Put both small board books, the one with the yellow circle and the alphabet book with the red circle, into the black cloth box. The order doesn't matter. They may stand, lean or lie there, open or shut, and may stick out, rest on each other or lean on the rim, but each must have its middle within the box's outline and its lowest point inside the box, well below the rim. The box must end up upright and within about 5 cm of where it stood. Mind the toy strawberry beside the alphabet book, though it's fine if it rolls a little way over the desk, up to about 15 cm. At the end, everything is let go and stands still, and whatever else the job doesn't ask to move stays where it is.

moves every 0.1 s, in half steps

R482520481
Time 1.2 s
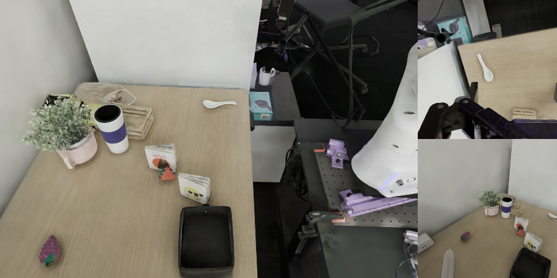C548 R542579421498597523472521406088e659518370

R463540462496500499500
R432574431493502500500
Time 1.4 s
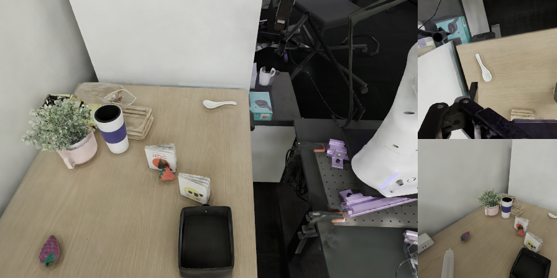C548 R540581419498597522473521406088e657517371

R409598408490504500500
R396614396490504500500
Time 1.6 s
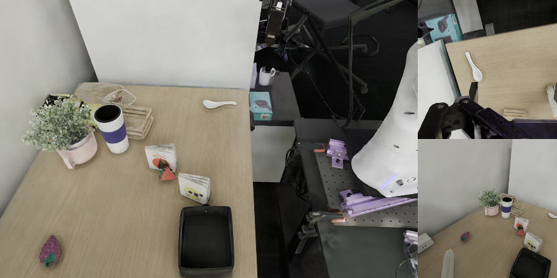C548 R536586414498598521473520406087e655516372

R392620394490504500500
R391622395490504500500
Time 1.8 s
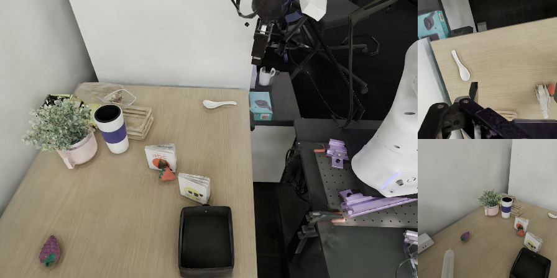C548 R527597404498598519473517405087e646513373

R393622396490506500500
R394624398490506500500
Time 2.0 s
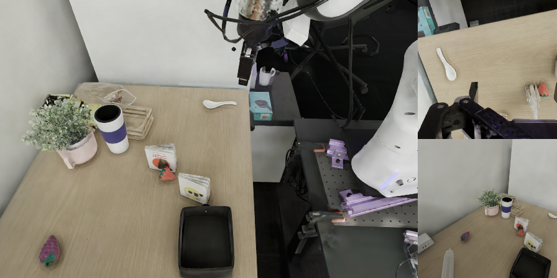C548 R520606396498599517473516405087e637511374

R394624398488506499500
R392624398488506499500
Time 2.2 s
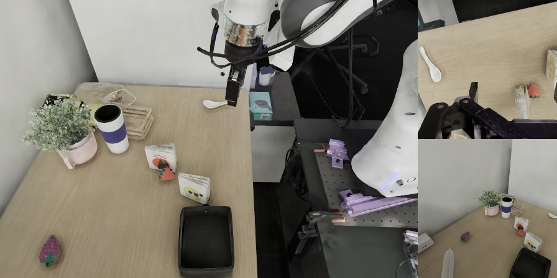C548 R513616389498599515473514405087e628510375

R389624401488506499500
R390630404487506498500
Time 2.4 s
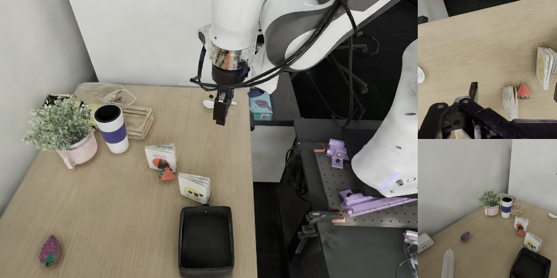C548 R507625382499599513473512404087e617510376

R391636405486508499500
R398638413484508498500
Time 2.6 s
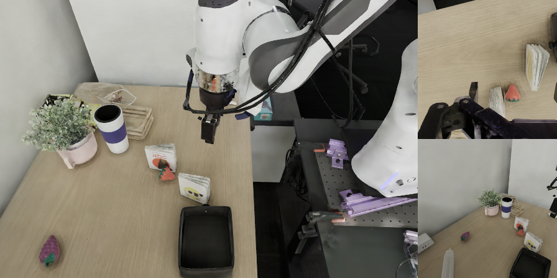C548 R500635375499600510472509404087e606512376

R404640418484508498500
R419624434484506498500
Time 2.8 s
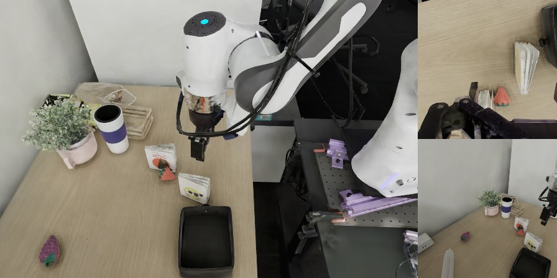C548 R495645370500600506472506404087e595515377

R433610447486506499500
R451578463488506499500
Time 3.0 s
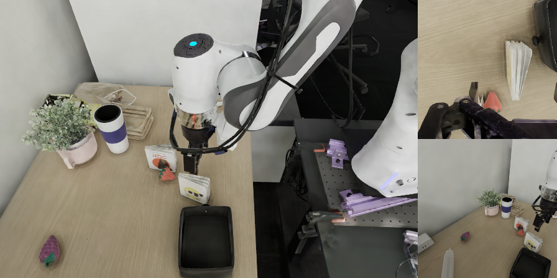C548 R491654367501600503472503404087e587519377

R462552474492506501500
R473524482494506501500
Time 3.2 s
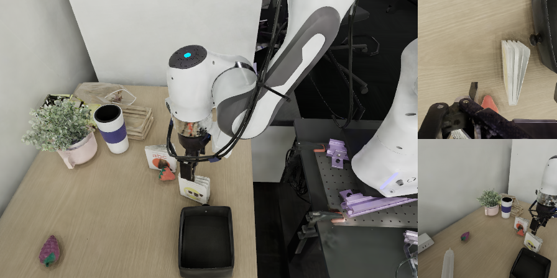C548 R489658365501600502471502404087e582521377

R480506487496506502500
R484496488496506502500
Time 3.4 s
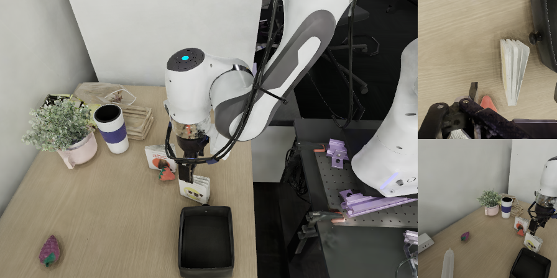C548 R489659365501600501471501404087e581522377

R487494490498504503500
R490496490
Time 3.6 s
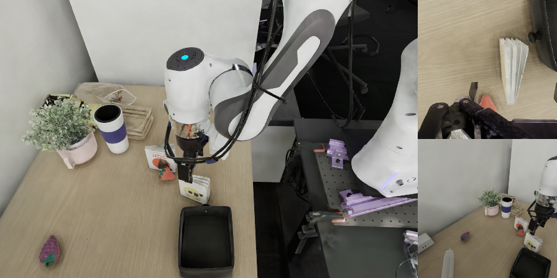C548 R488659365501600501471501404087e581522377

R490496490
R492496491
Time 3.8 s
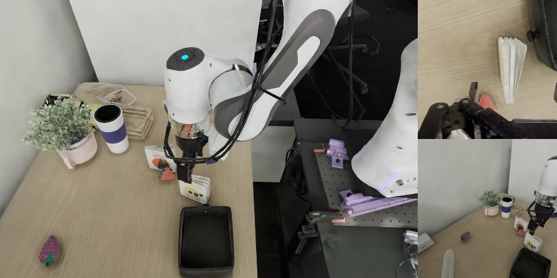C548 R488659364500600501470501405087e581522377

R495498494
R497500498
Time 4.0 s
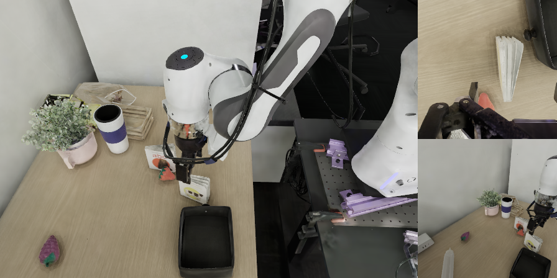C548 R487658364500600500469500405087e581522377

hold
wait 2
R500524500500500500489
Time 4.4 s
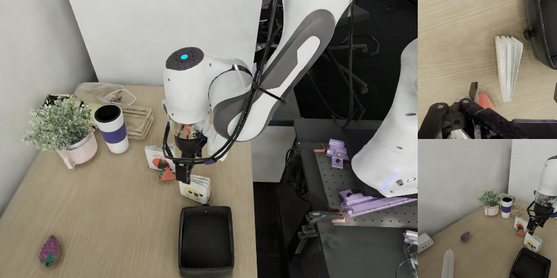C548 R487658364500600500469500405087e581522377

R497542500500500500489
R497554500500500500492
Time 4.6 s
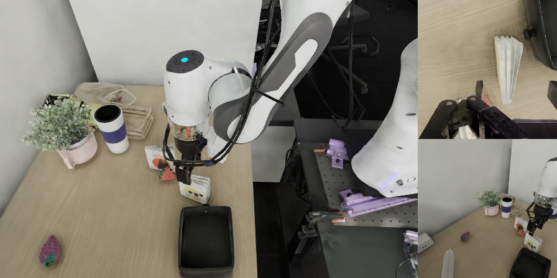C548 R487661363500600500469499405076e580523377

R499546502
R499540504501500498489
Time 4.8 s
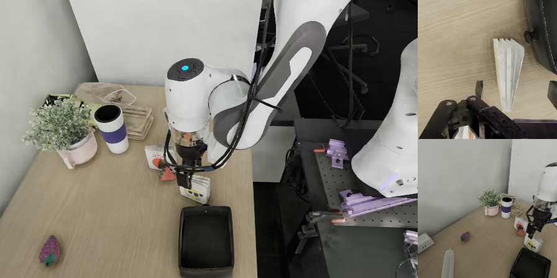C548 R487665363500600499469499405075e577525377

R497532508503500500489
R494526508503500500493
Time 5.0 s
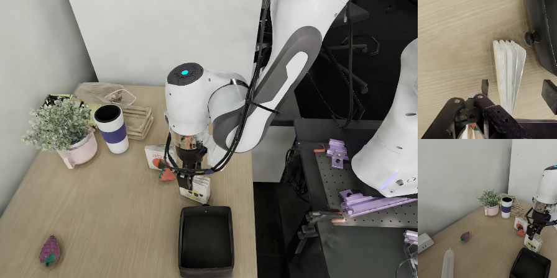C548 R487667363501600498468499405065e576526378

R494524508
R496522509
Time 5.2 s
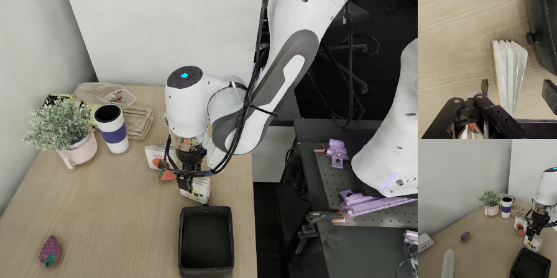C548 R487669363501600498468498405066e574527378

R496522509
R496520509
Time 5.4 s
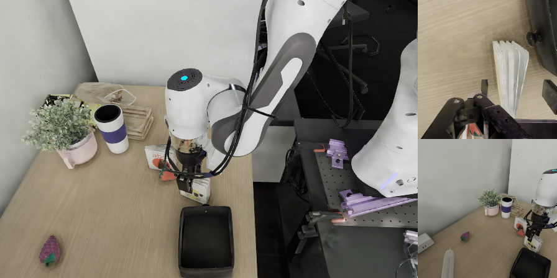C548 R487671363501600498468498405066e573528378

R497520508
R497514508504498501460
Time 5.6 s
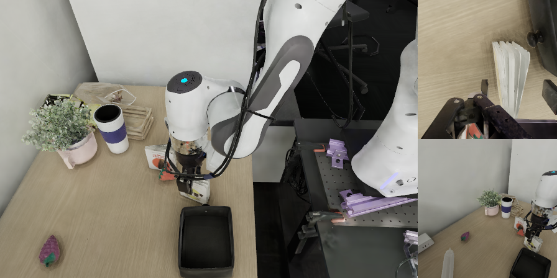C548 R487672362501600498467498405064e572528378

R497508510504498501460
R497502510506498502460
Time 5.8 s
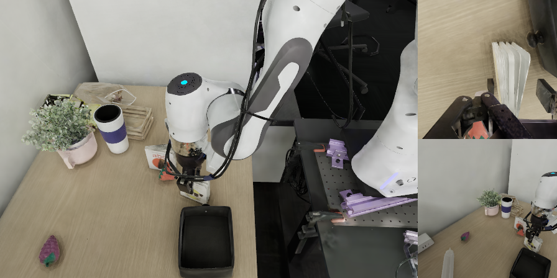C548 R487673362501600498467498406049e572529378

R497500510506498502460
R497498510506496502460
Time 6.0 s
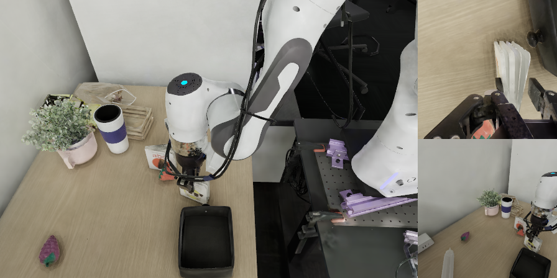C548 R487673362501600498467498406035e572529377

R499500512504496501464
R500498510504498501474
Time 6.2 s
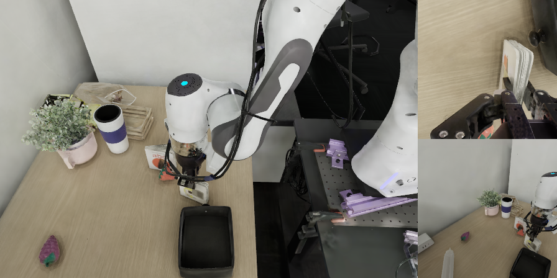C548 R487673363500600499468499405017e572529377

R500498507503498500483
R500500503502500501486
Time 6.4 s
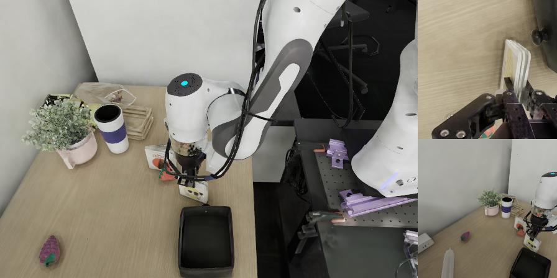C548 R486673364500600500468500405014e572529377

R502500501500500500486
R502500501500500500486
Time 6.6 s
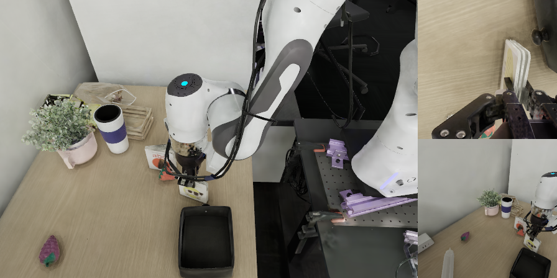C548 R486673364500600500468500405014e572529377

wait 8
R503468500
R503438500
R504388495504494498490
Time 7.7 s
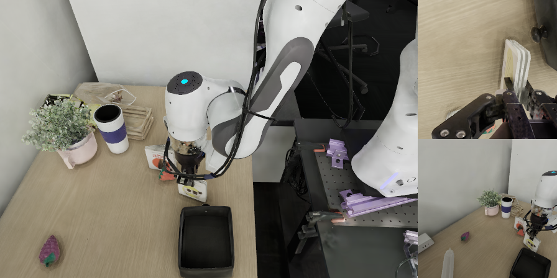C548 R486670364499600500468500405014e573527377

R509344492508490496490
R520340450516480495490
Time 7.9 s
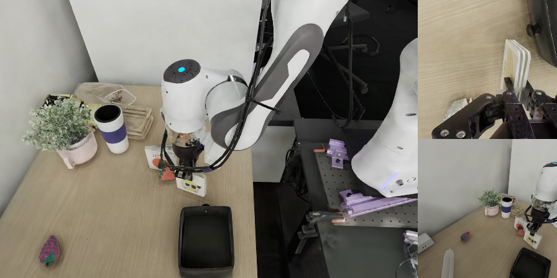C548 R485664364499600501469501405014e577525377

R529354412522472494490
R541410370525472494490
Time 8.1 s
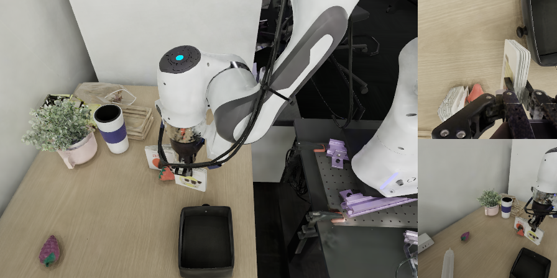C548 R486650357499600508477507403014e584521374

R544460345523474492490
R542498339523476492490
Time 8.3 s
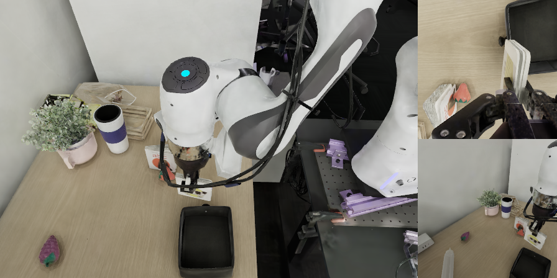C548 R490647344499599513485513402014e586520370

R536514339522478491490
R528518351520482493490
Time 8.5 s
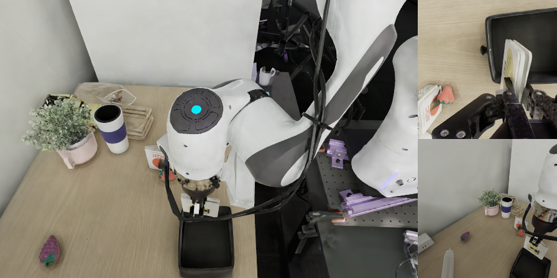C548 R494648332499598519491518402014e585521366

R520520357520482493490
R512516381518486493490
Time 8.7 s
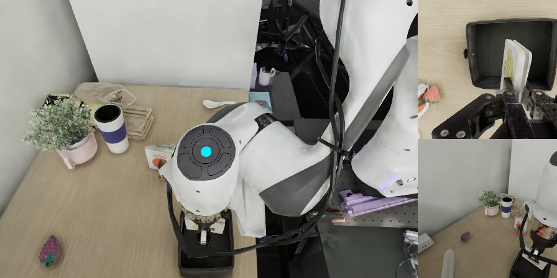C548 R496649321498597523496523403014e583523362

R506514399515488494490
R500508430512492494490
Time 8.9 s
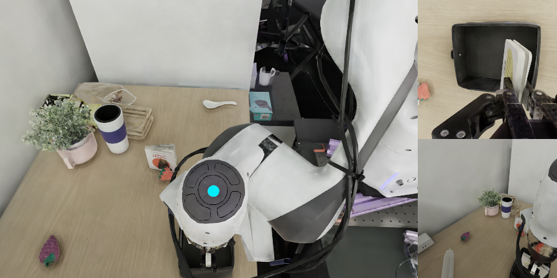C548 R497651313498597526500526403014e581525358

R498504453509496494490
R496500475506500495490
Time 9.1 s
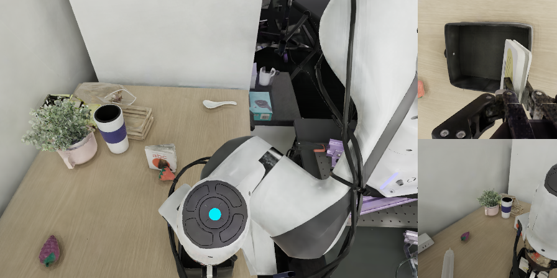C548 R497651309498596527502527404014e580526356

R496498489505500496490
R496496495
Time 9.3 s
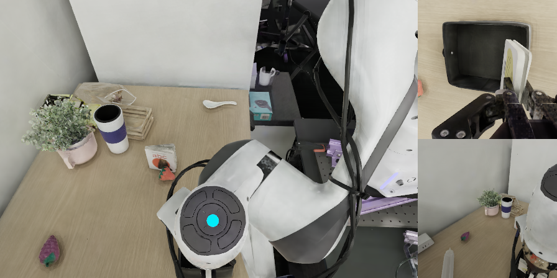C548 R497652309498596528502528404014e579527356

R500494497
R501494498
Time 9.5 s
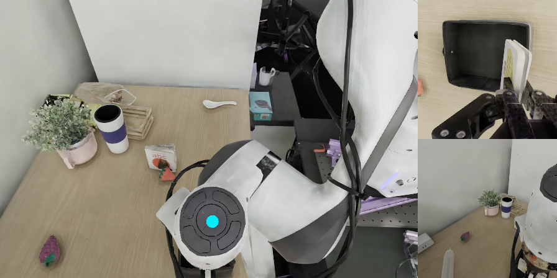C548 R497652309498596528502528404014e579527356

R502494497
R501494496
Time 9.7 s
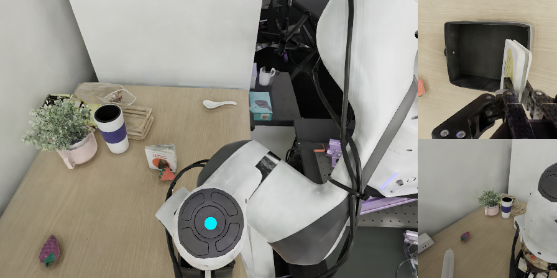C548 R497651309498596529502529404014e579527355

R501498496
hold
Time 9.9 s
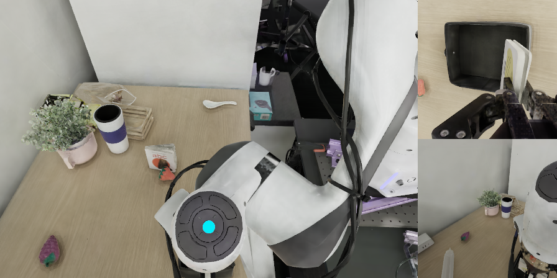C548 R497651308499596529502529404014e578528355

hold
hold
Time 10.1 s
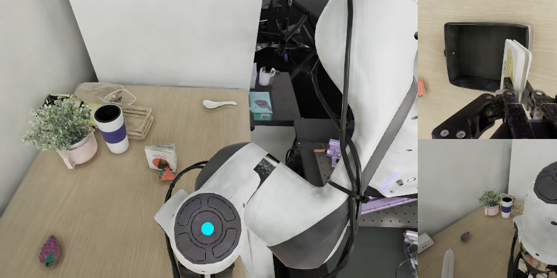C548 R497651308499596529502529404014e578528355

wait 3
R496528499
R491554498
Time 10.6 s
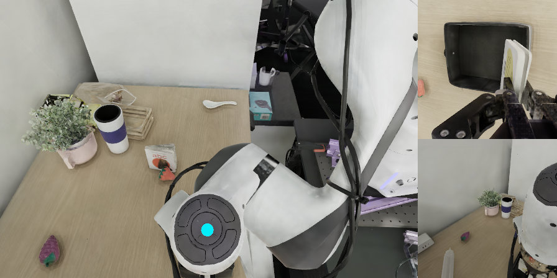C548 R497652308499595530502530405014e577528355

R489572494
R486564492
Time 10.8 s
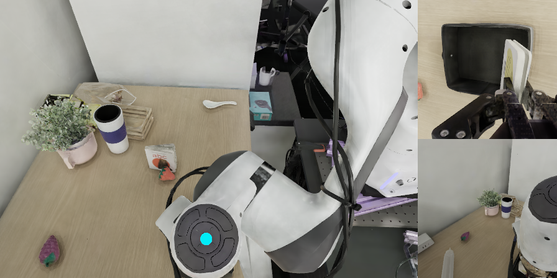C548 R497657309500595531502531405014e575530354

R486560492
R488550493
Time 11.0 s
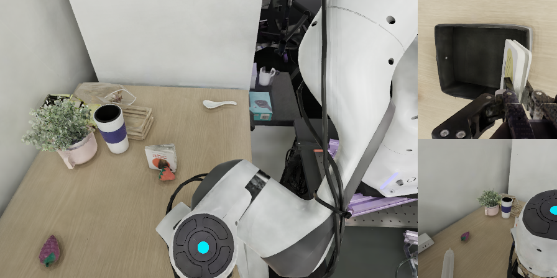C548 R497661308501595531502531405014e573532353

R489544494
R492540494
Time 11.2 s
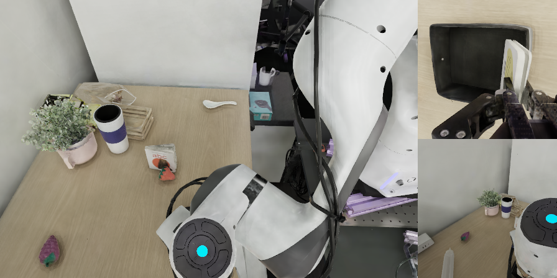C548 R497664308501595531502531405014e572534353

R492534494
R492530494
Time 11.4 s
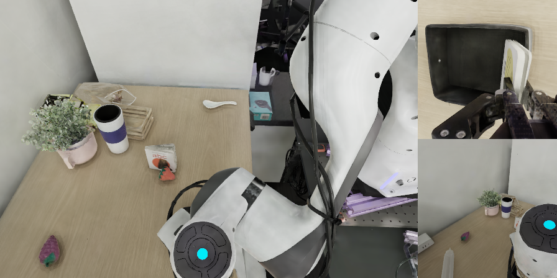C548 R497666308501595531502531405014e571535353

R491526496
R491524496
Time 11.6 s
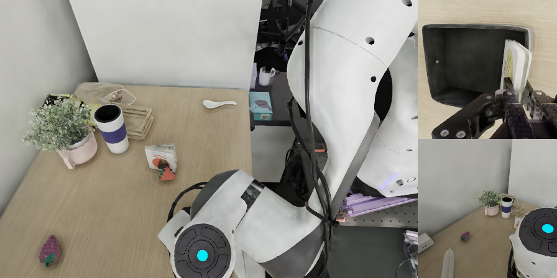C548 R497668309501595530502530405014e570535352

R492524494
R492520494
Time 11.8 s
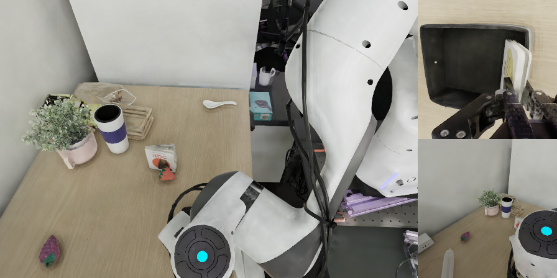C548 R497669309501595530502530405014e570536352

R492516494498500503528
R492510494498500503528
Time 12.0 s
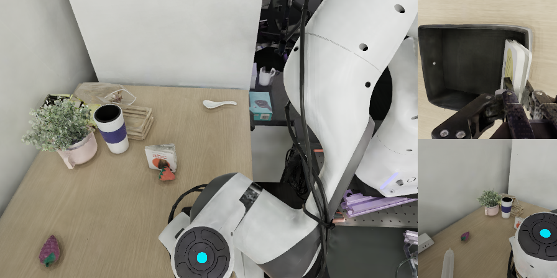C548 R497670309501595530502530405019e569536352

R492506494498500503527
R494506495498500503518
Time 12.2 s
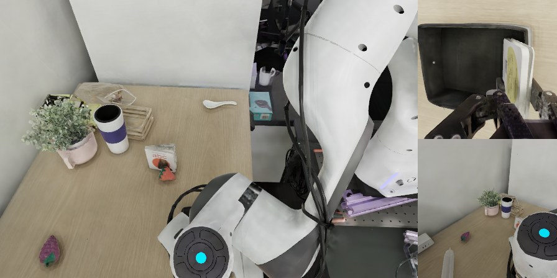C548 R497670308501595530502530405036e569537352

R496506495498500503510
R496506495
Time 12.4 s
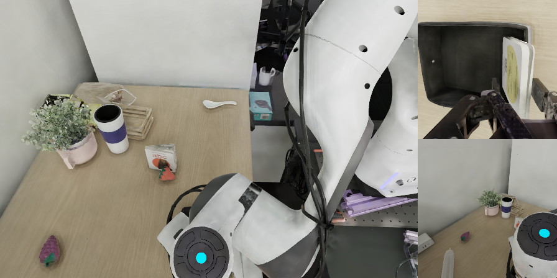C548 R496670308501595530502530405042e569537352

R501506496
R501504498
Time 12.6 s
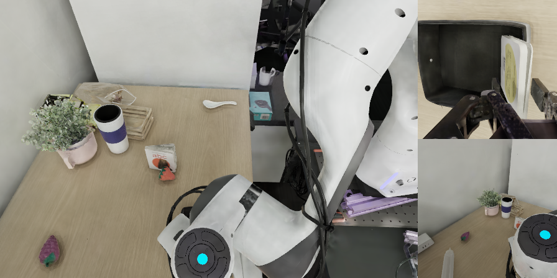C548 R496671308500595530501530405042e569537351

hold
hold
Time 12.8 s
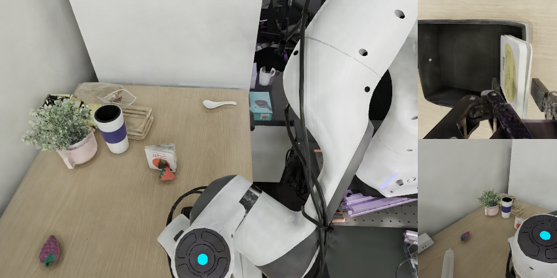C548 R496671308499596530501530405042e569537351

R504500501
R504500501
R504500501
R506500499
R506500499
R504500501
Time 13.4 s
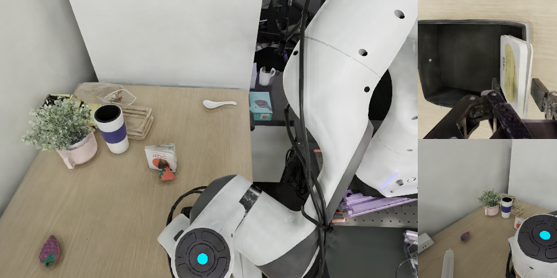C548 R496671308500596530501530404042e569537351

R504498501
hold
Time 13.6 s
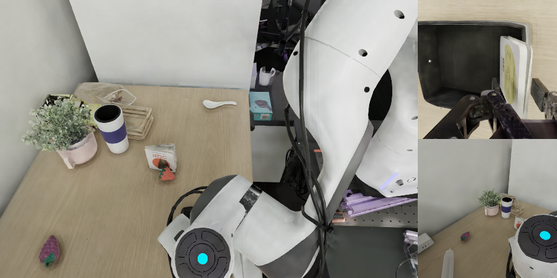C548 R496671308500596529501529404042e569537351

hold
hold
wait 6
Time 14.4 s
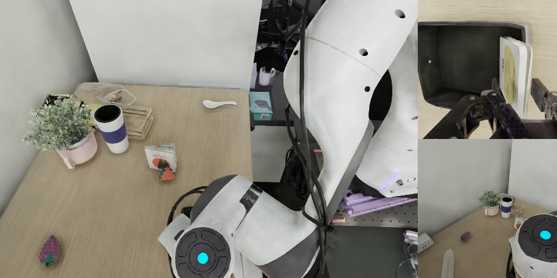C548 R496671308500596529501529404042e569537351

hold
hold
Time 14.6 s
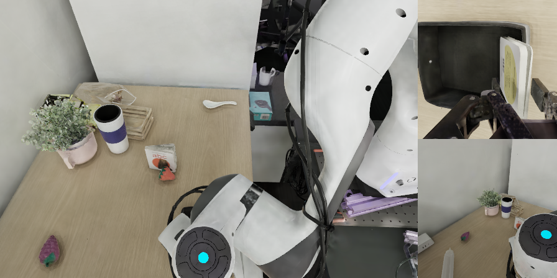C548 R496671308500596529501529404042e569537351

R500470490
R500440480
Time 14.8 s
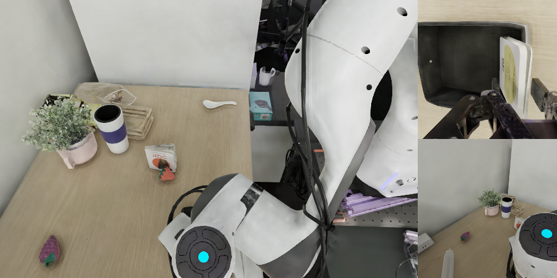C548 R496670307500596529501529404042e570536352

R488404499494500501508
R478378523491498498508
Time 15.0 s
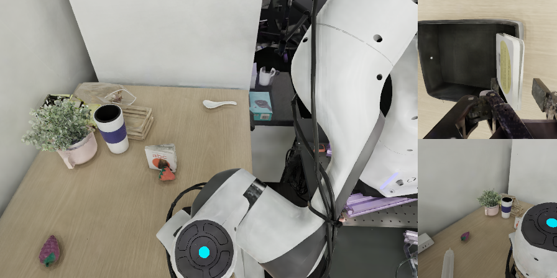C548 R495664306499596526500526404047e572533353

R460404583490496497511
R450444633488496496506
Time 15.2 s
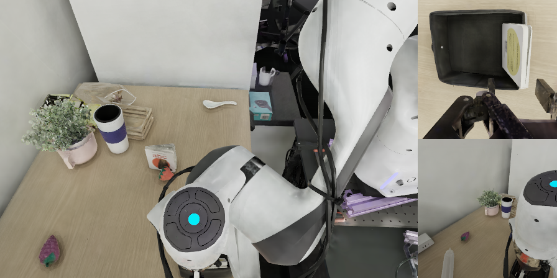C548 R491655311498597523500523403053e575530357

R447484663489496494509
R442510669486496495506
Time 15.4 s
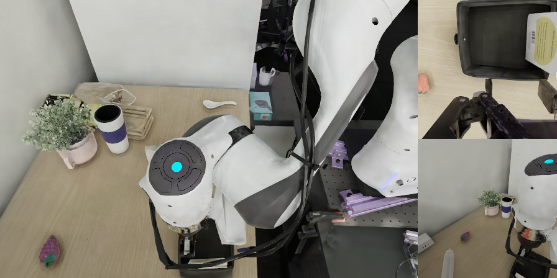C548 R486653324499598521499521402059e576527362

R441518664485496496509
R439516657484494498506
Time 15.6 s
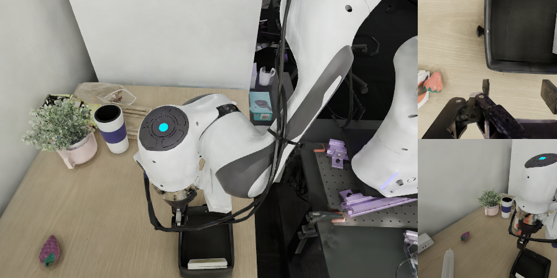C548 R482655337500599517499517401065e575527367

R437512653486494499509
R434510651486494499506
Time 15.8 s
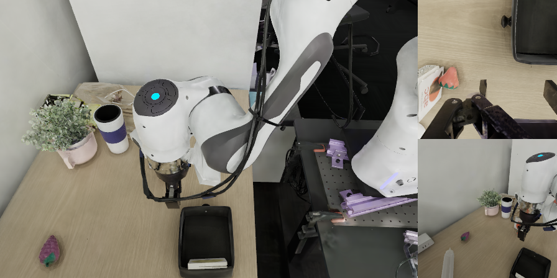C548 R477655350500599513499513401071e574527372

R432512649486494499510
R428516649484494501506
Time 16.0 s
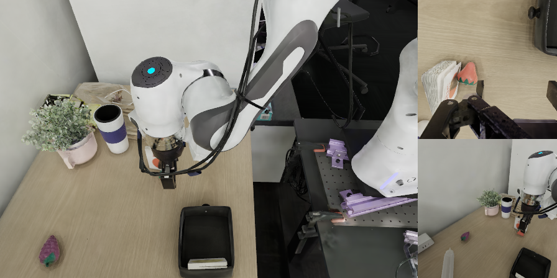C548 R474655362500599510499510401077e574527376

R423518642484494501509
R417522636486494499505
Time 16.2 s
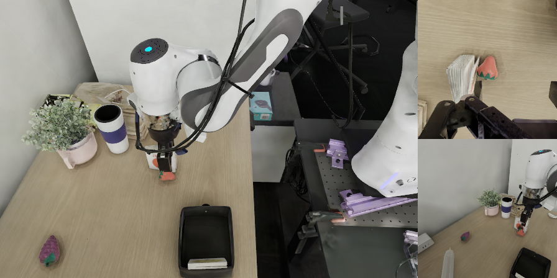C548 R470655374499600507499507400081e572528381

R422522614487494498508
R427524593488494499500
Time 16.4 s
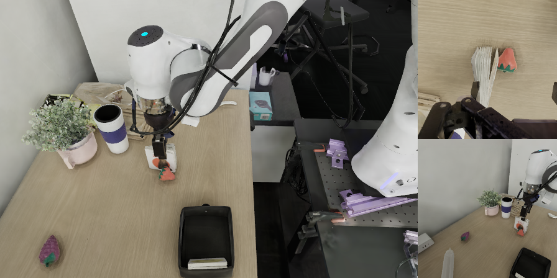C548 R466656384498600504499504400085e570531385

R443522562491494496500
R455520539494494495500
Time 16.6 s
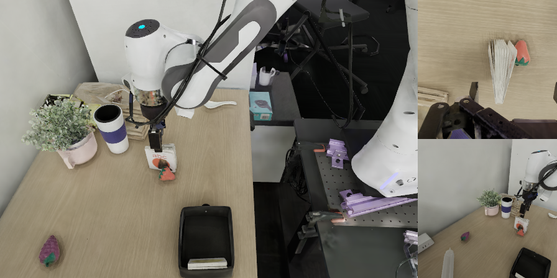C548 R463656389498600502499502400087e569532387

R468516516495494494500
R478512503496494495500
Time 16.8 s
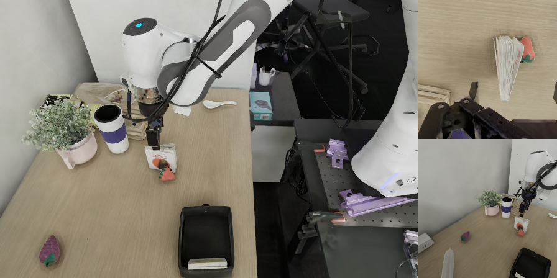C548 R461657391498600501500501400087e567534388

R484510498496494495500
R487508498498496496500
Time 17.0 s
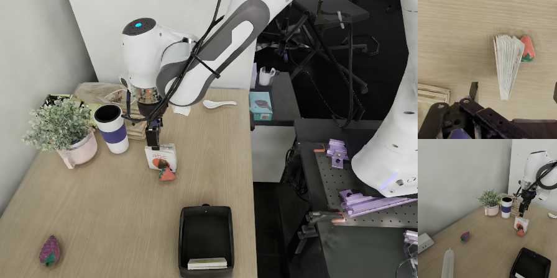C548 R461657391498600501500501400087e567534388

R487508498498496496500
R487508498499496494500
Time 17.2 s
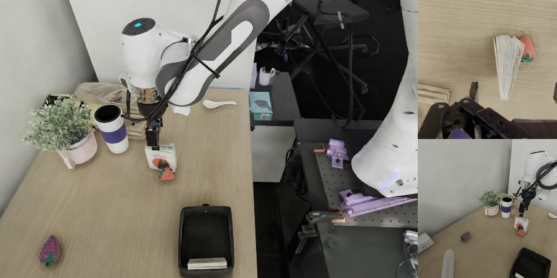C548 R461657391498600501500501400087e567534389

R487508498498496496500
R488506499
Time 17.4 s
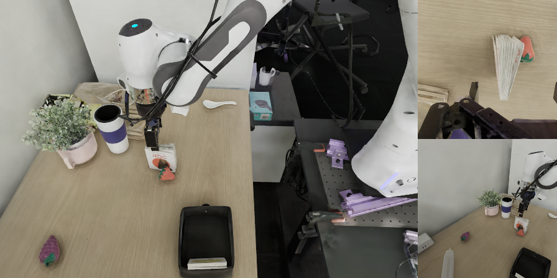C548 R460658391500600500502500400087e566536389

R493504500
hold
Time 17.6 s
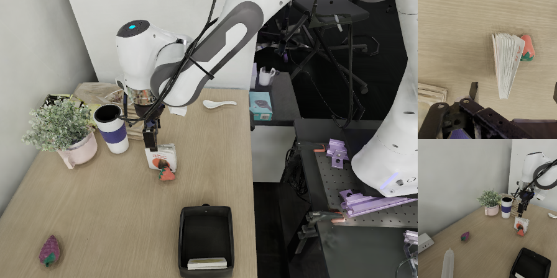C548 R459658391500600500502500400087e565536389

hold
hold
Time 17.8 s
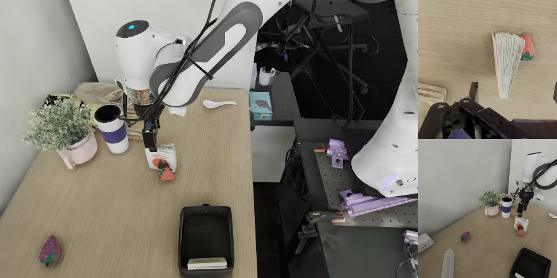C548 R459658391500600500502500400087e565537389

R503498500
R504498501
R504498501
R504498501
R503498500
R503498500
R504498498
R503498500
R504498501
R504498501
R504498501
R504498501
R504498501
R506522502500502500490
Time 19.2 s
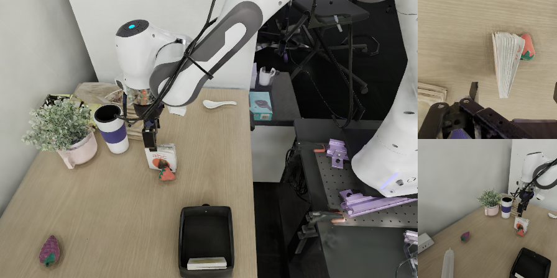C548 R459658391500600500502500400085e565537389

R506542502500504500490
R505554504500506500493
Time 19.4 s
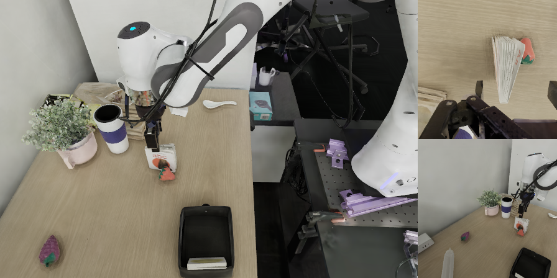C548 R461660391501600499502499400076e565537389

R495548504502506501500
R489548504502506504489
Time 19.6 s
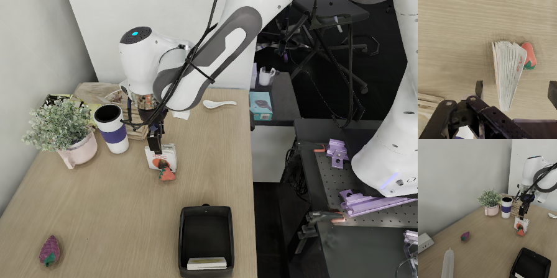C548 R462663391502600499502499400077e564538390

R485546504502508504489
R484544505502508504489
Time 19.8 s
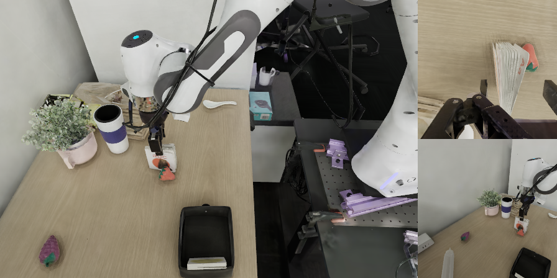C548 R462665391502600499502499400067e563538390

R482542504502508504500
R482538504502508507500
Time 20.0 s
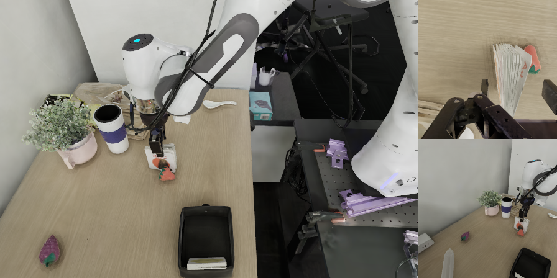C548 R462667391503600499501499400066e563539390

R480536503502508507500
R483534502504508505500
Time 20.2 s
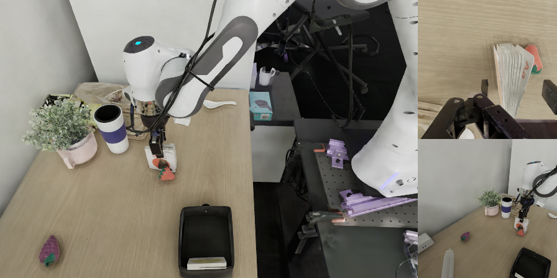C548 R462668392502600499500499400066e562540390

R483534502504508505500
R483530502504508505460
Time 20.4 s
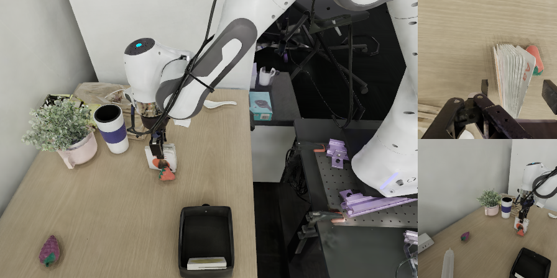C548 R462670392502600498500498400064e562541390

R483524502504506505460
R483520502504506505460
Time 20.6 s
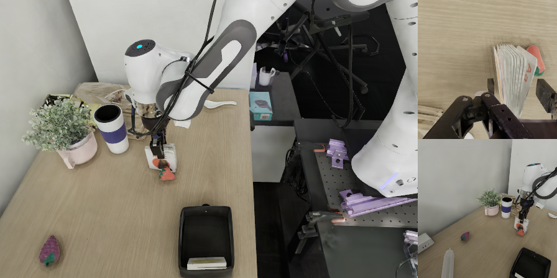C548 R462671392502600498499498400053e561541390

R483516502504506505460
R483516502504506505460
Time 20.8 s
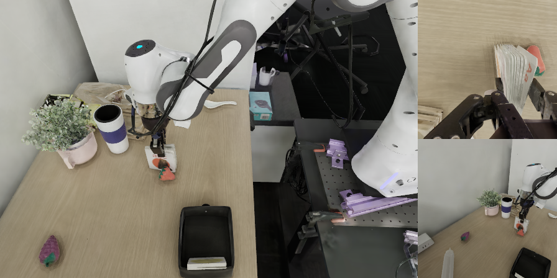C548 R462671392502600498499498400031e561541390

R484516501504506505465
R487514500503504502474
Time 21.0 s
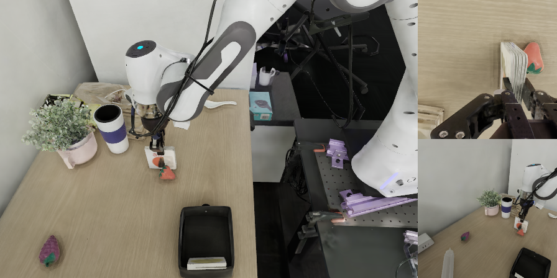C548 R461671392501600499498499400016e561541390

R490512500503502502483
R492510501502500501486
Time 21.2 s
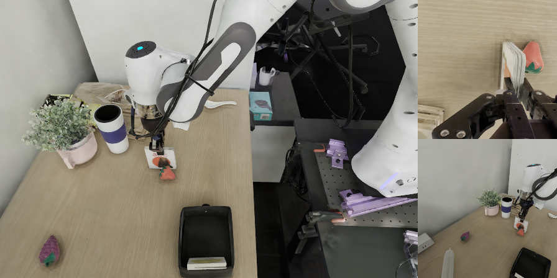C548 R461671392500600499497499400014e561542390

R492510501502500501486
R492510501502500501486
R492510501
R492510501
R492510501
R493510502
R493510502
R493510502
R493510502
R493510502
R493510502
R493510502
R493510502
R494510501
R494478501
R494446501
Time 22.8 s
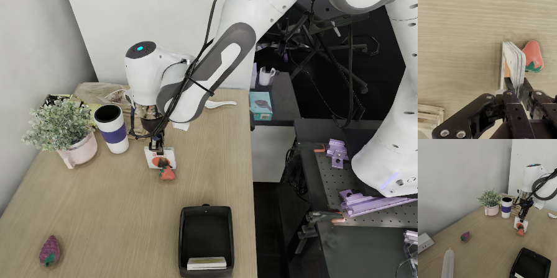C548 R461671392500600499497499400014e561542390

R496394499497498500490
R501344496493498500490
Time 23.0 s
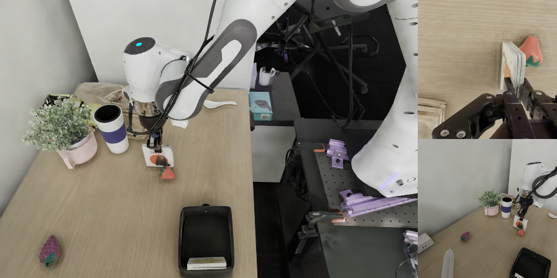C548 R459667392499600499496499400014e562540389

R533332460485496496490
R565340427478494496490
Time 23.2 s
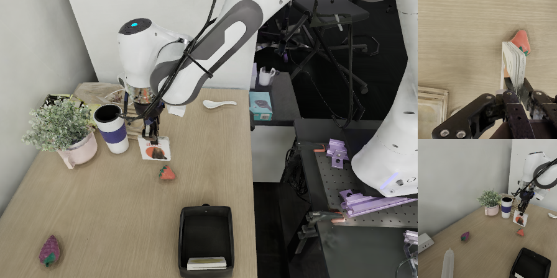C548 R459655389498600496495496400014e567535389

R601394393475490496490
R628448374475490496490
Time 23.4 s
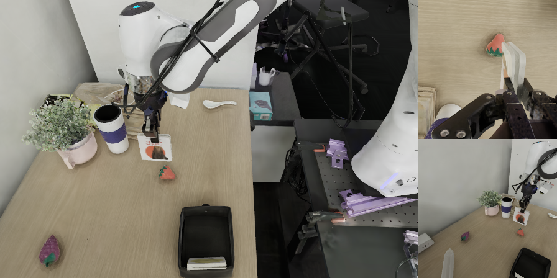C548 R463647381498599490495490401014e572530387

R645486364476490495490
R645504364477490498490
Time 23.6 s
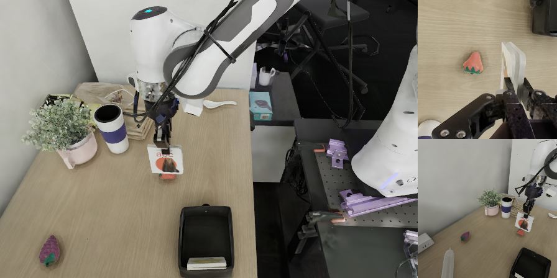C548 R472647370500599484496484401014e577525385

R637506373480490500490
R628502384480490503490
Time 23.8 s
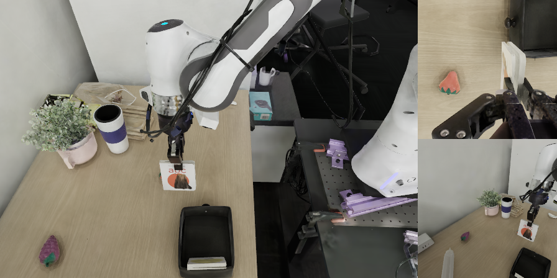C548 R481650359501598478497478403014e581523383

R610496405485492504490
R594492423488492503490
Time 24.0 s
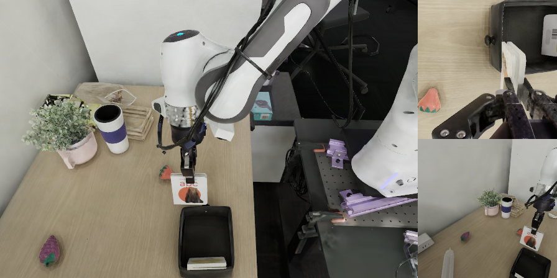C548 R488651350502596474498474404014e584521381

R569488449492492504490
R550486467494494505490
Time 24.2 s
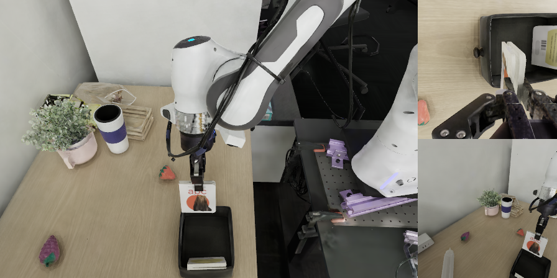C548 R492651347502596472498472404014e586519380

R532484484496494505490
R519484494498494506490
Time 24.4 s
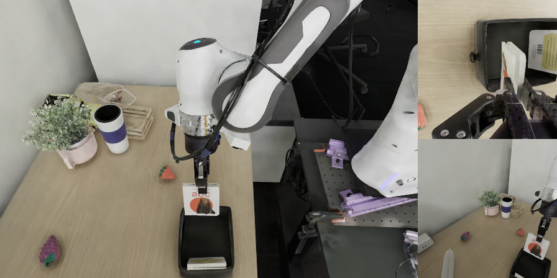C548 R495651345501596471498471404014e588518379

R514482498499494504490
R510482497499494504490
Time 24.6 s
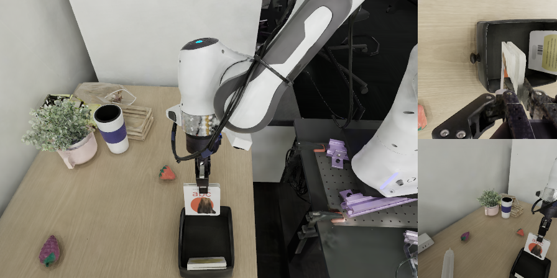C548 R495651345501596471498472404014e588518379

R510482497498494503490
R508484496498494503490
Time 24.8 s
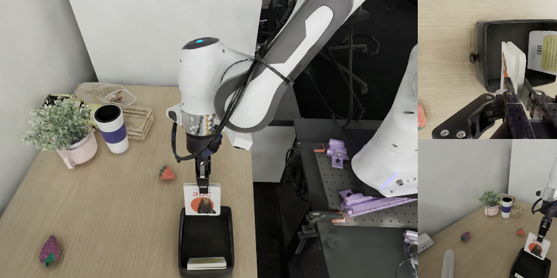C548 R495651345501596471499471404014e589518379

R508486499498494503490
R506490502
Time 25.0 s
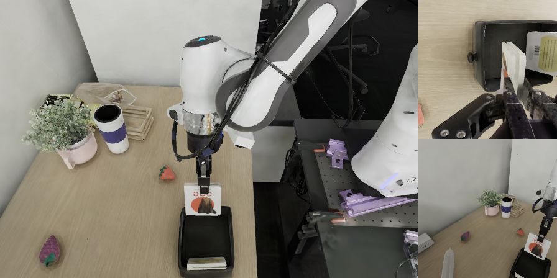C548 R496650344500596471500471404014e590517379

R505494504
R503498502
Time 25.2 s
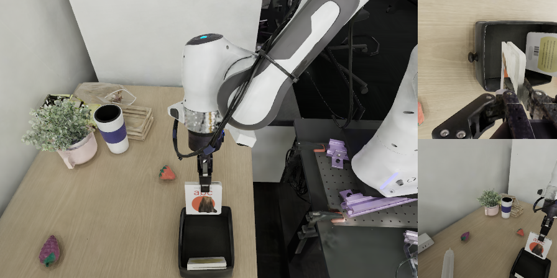C548 R496649345500596471501471404014e591517378

hold
hold
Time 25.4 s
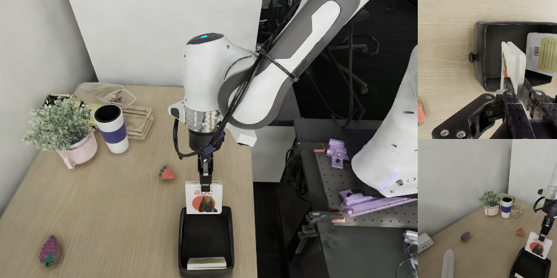C548 R496649345500596471501471404014e591517378

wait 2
R498530496
R499556492
R497576490
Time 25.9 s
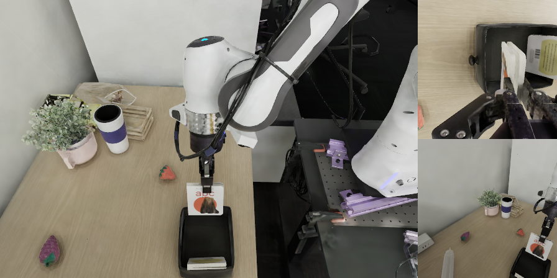C548 R497652345501596470501470404014e589518379

R492570491
R490568493
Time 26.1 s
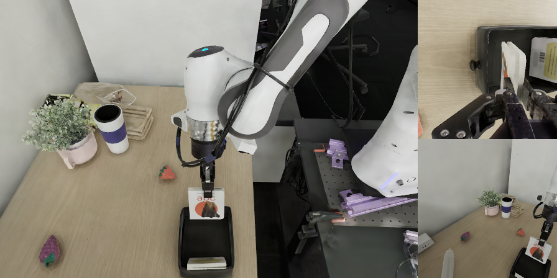C548 R498656344501595470500470405014e586519380

R489558494
R489552494
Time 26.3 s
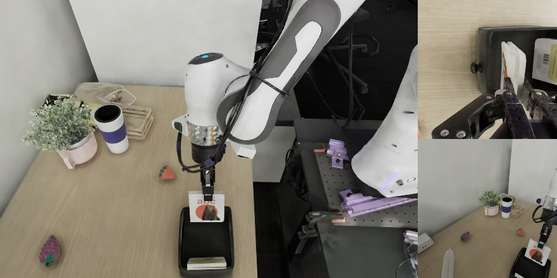C548 R498660344501595469500469405014e584521381

R491546496
R490542497
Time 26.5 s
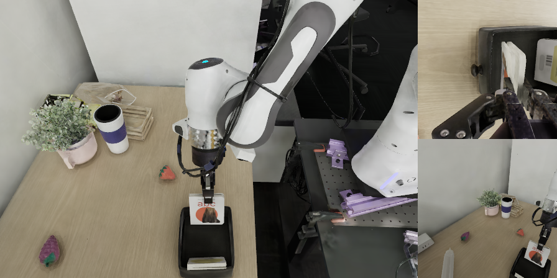C548 R498662344501595469500469405014e582522381

R491538498
R490536500503496502490
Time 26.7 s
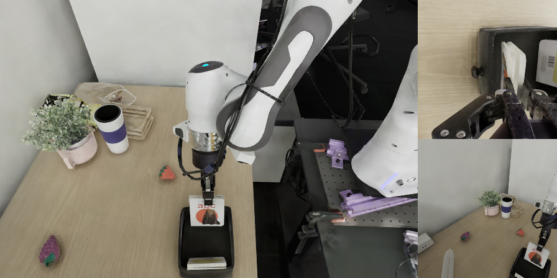C548 R498664344501595469500469405014e581522381

R490534500505496504490
R490534500505496504490
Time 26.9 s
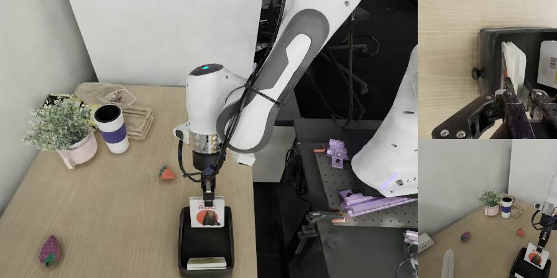C548 R498665344501595469500469405014e580523382

R489530502505498504490
R490526503506498502528
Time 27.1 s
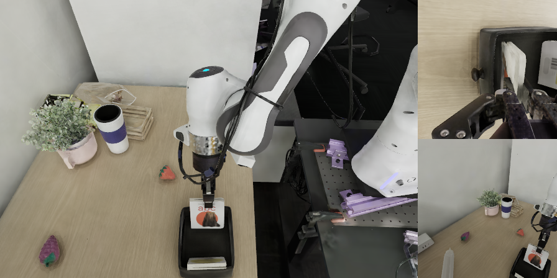C548 R498667343501595468501468405014e579524382

R489522504506498502528
R489518504506498502527
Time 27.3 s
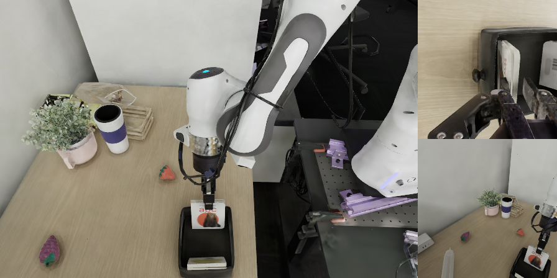C548 R498667343501595469501469405027e579524382

R489516504506498502519
R489516502504498501510
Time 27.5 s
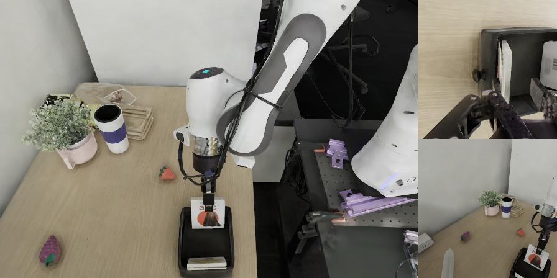C548 R498667344501595469501469405041e579524382

R489516502
R490514500
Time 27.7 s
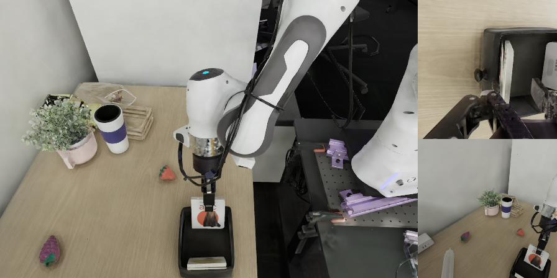C548 R498668344501595470502470405042e578524382

R490510500
R491506498
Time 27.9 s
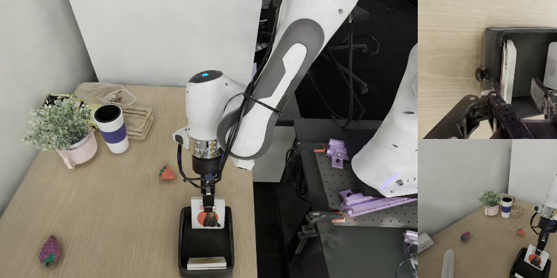C548 R497669344501596471503471404042e577525381

R494502498
R497498498
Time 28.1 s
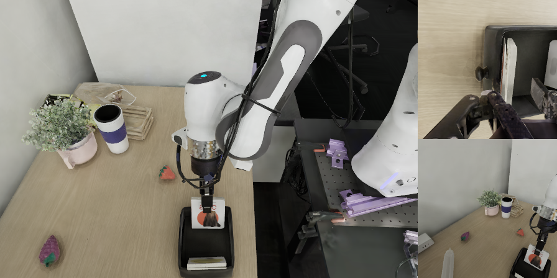C548 R497670344501596471502471404042e577525382

hold
hold
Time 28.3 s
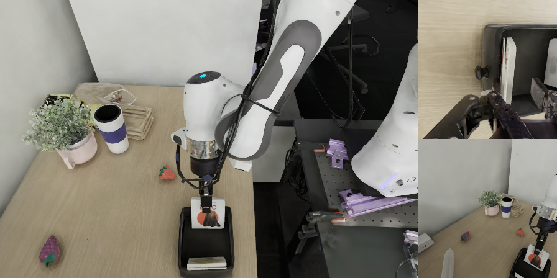C548 R496669344501596471502471404042e577525382

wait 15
R504498501
R504500501
R504500501
R503500502
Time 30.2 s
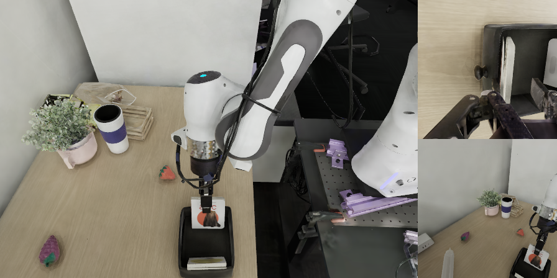C548 R497669344501596471502471404042e577525381

hold
hold
R500466513
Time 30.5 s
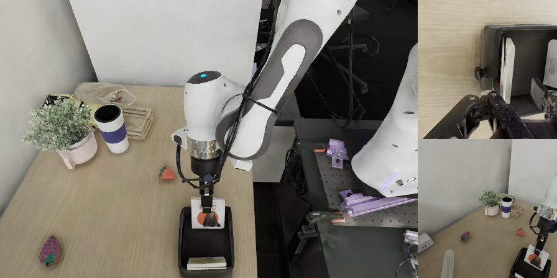C548 R497669344501596471502471404042e577525381

R500432523
R498382519518500503523
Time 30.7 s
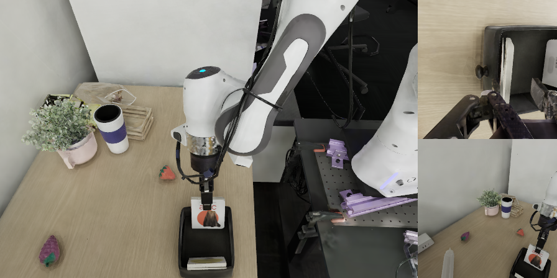C548 R497665345502596471502471404043e580523381

R499344512535500504523
R502342497545500504537
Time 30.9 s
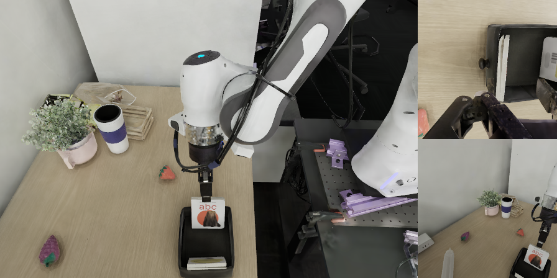C548 R496658347502597476502476403053e585520379

R502352487546502505528
R500392487535502504525
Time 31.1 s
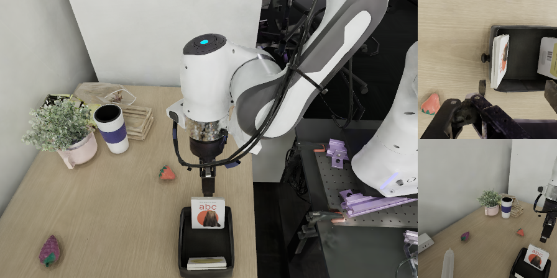C548 R498643345501600492503492400075e595515375

R495430494525502504517
R487468500513502500509
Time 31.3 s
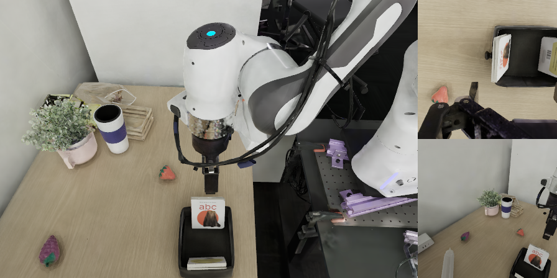C548 R499637344499600499503499400087e600514373

R483492502
R483502500
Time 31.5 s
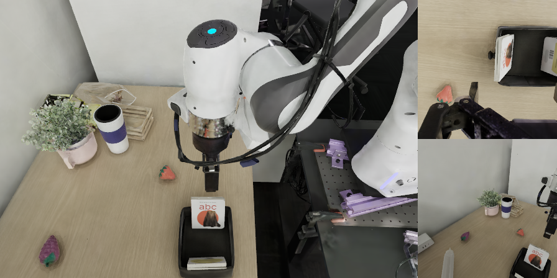C548 R499636345500600500502500400087e601513373

R482506497
R482506494
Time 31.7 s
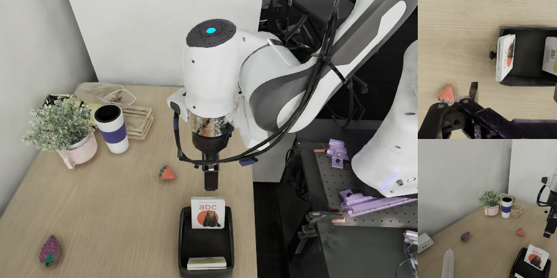C548 R499636346500600501502501400087e600514373

R483506490
R486506492
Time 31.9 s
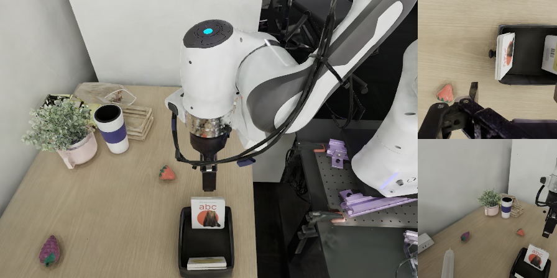C548 R498636345500600500502500400087e599514373

R490504493
R495502496
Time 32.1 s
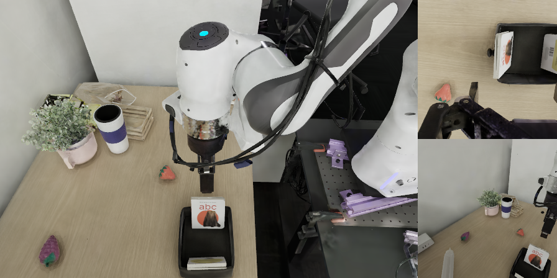C548 R497637344500600500502500400087e598514373

hold
hold
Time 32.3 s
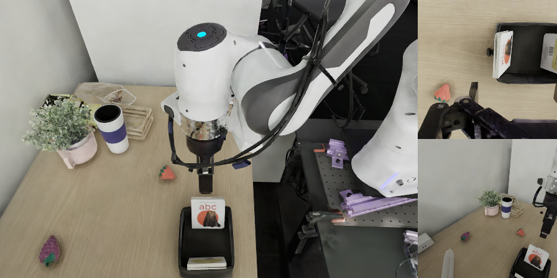C548 R496637344501600500502500400087e597515373

R503498502
R503498502
R503498502
R503498502
R503498502
R503498502
R503498502
R503498502
R503498502
R503498502
R503498502
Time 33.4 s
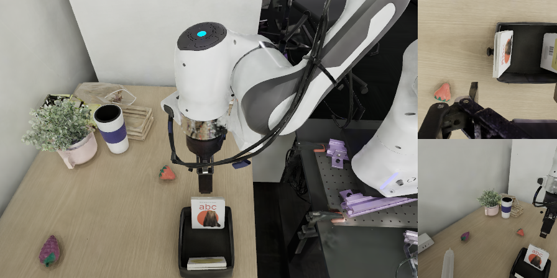C548 R496637344500600500502500400087e597514373

R504500501
R504500501
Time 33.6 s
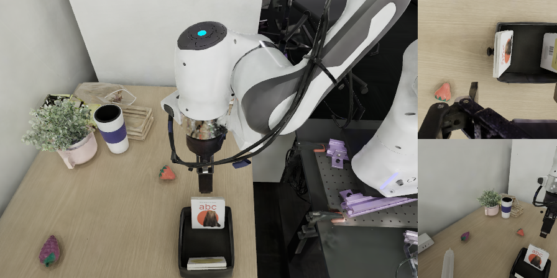C548 R496637344500600500502500400087e597514373

R504502501
hold
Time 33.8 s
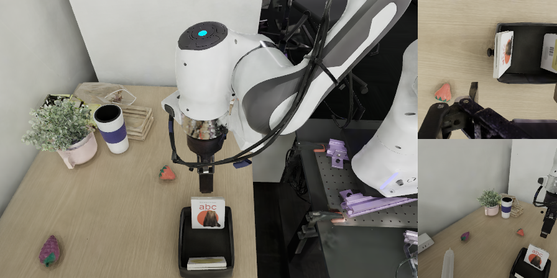C548 R497637344500600500502500400087e598514373

hold
hold
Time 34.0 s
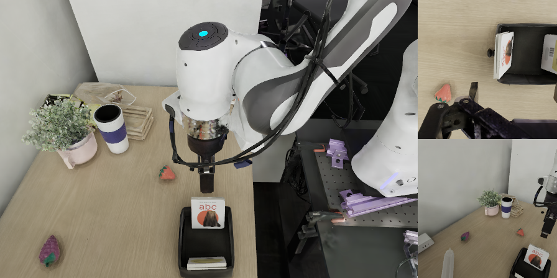C548 R497637345501600500502500400087e598514373

hold
hold
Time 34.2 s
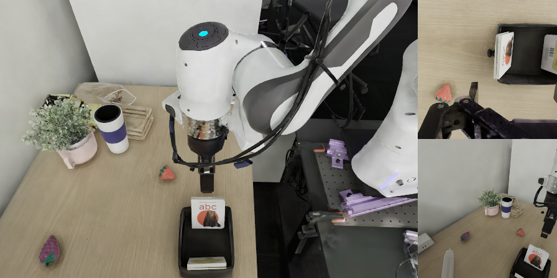C548 R497637345501600500502500400087e598514373

hold
hold
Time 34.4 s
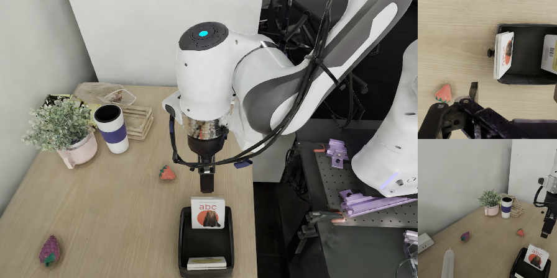C548 R497637345501600500502500400087e598514373

hold
hold
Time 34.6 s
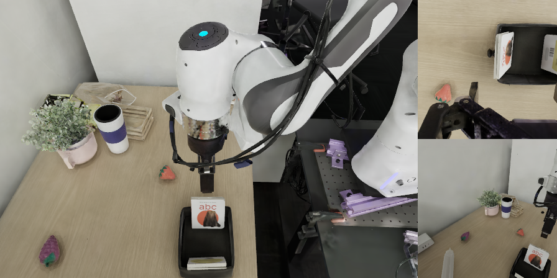C548 R497637345501600500502500400087e598514373

hold
hold
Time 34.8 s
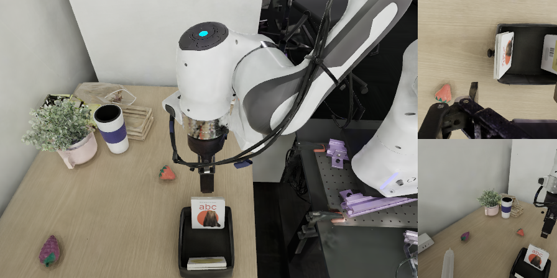C548 R497637345501600500502500400087e598514373

hold
hold
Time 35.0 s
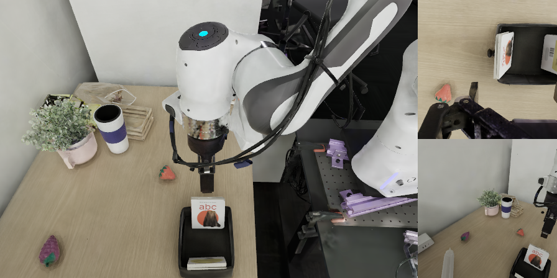C548 R497637345501600500502500400087e598514373

done
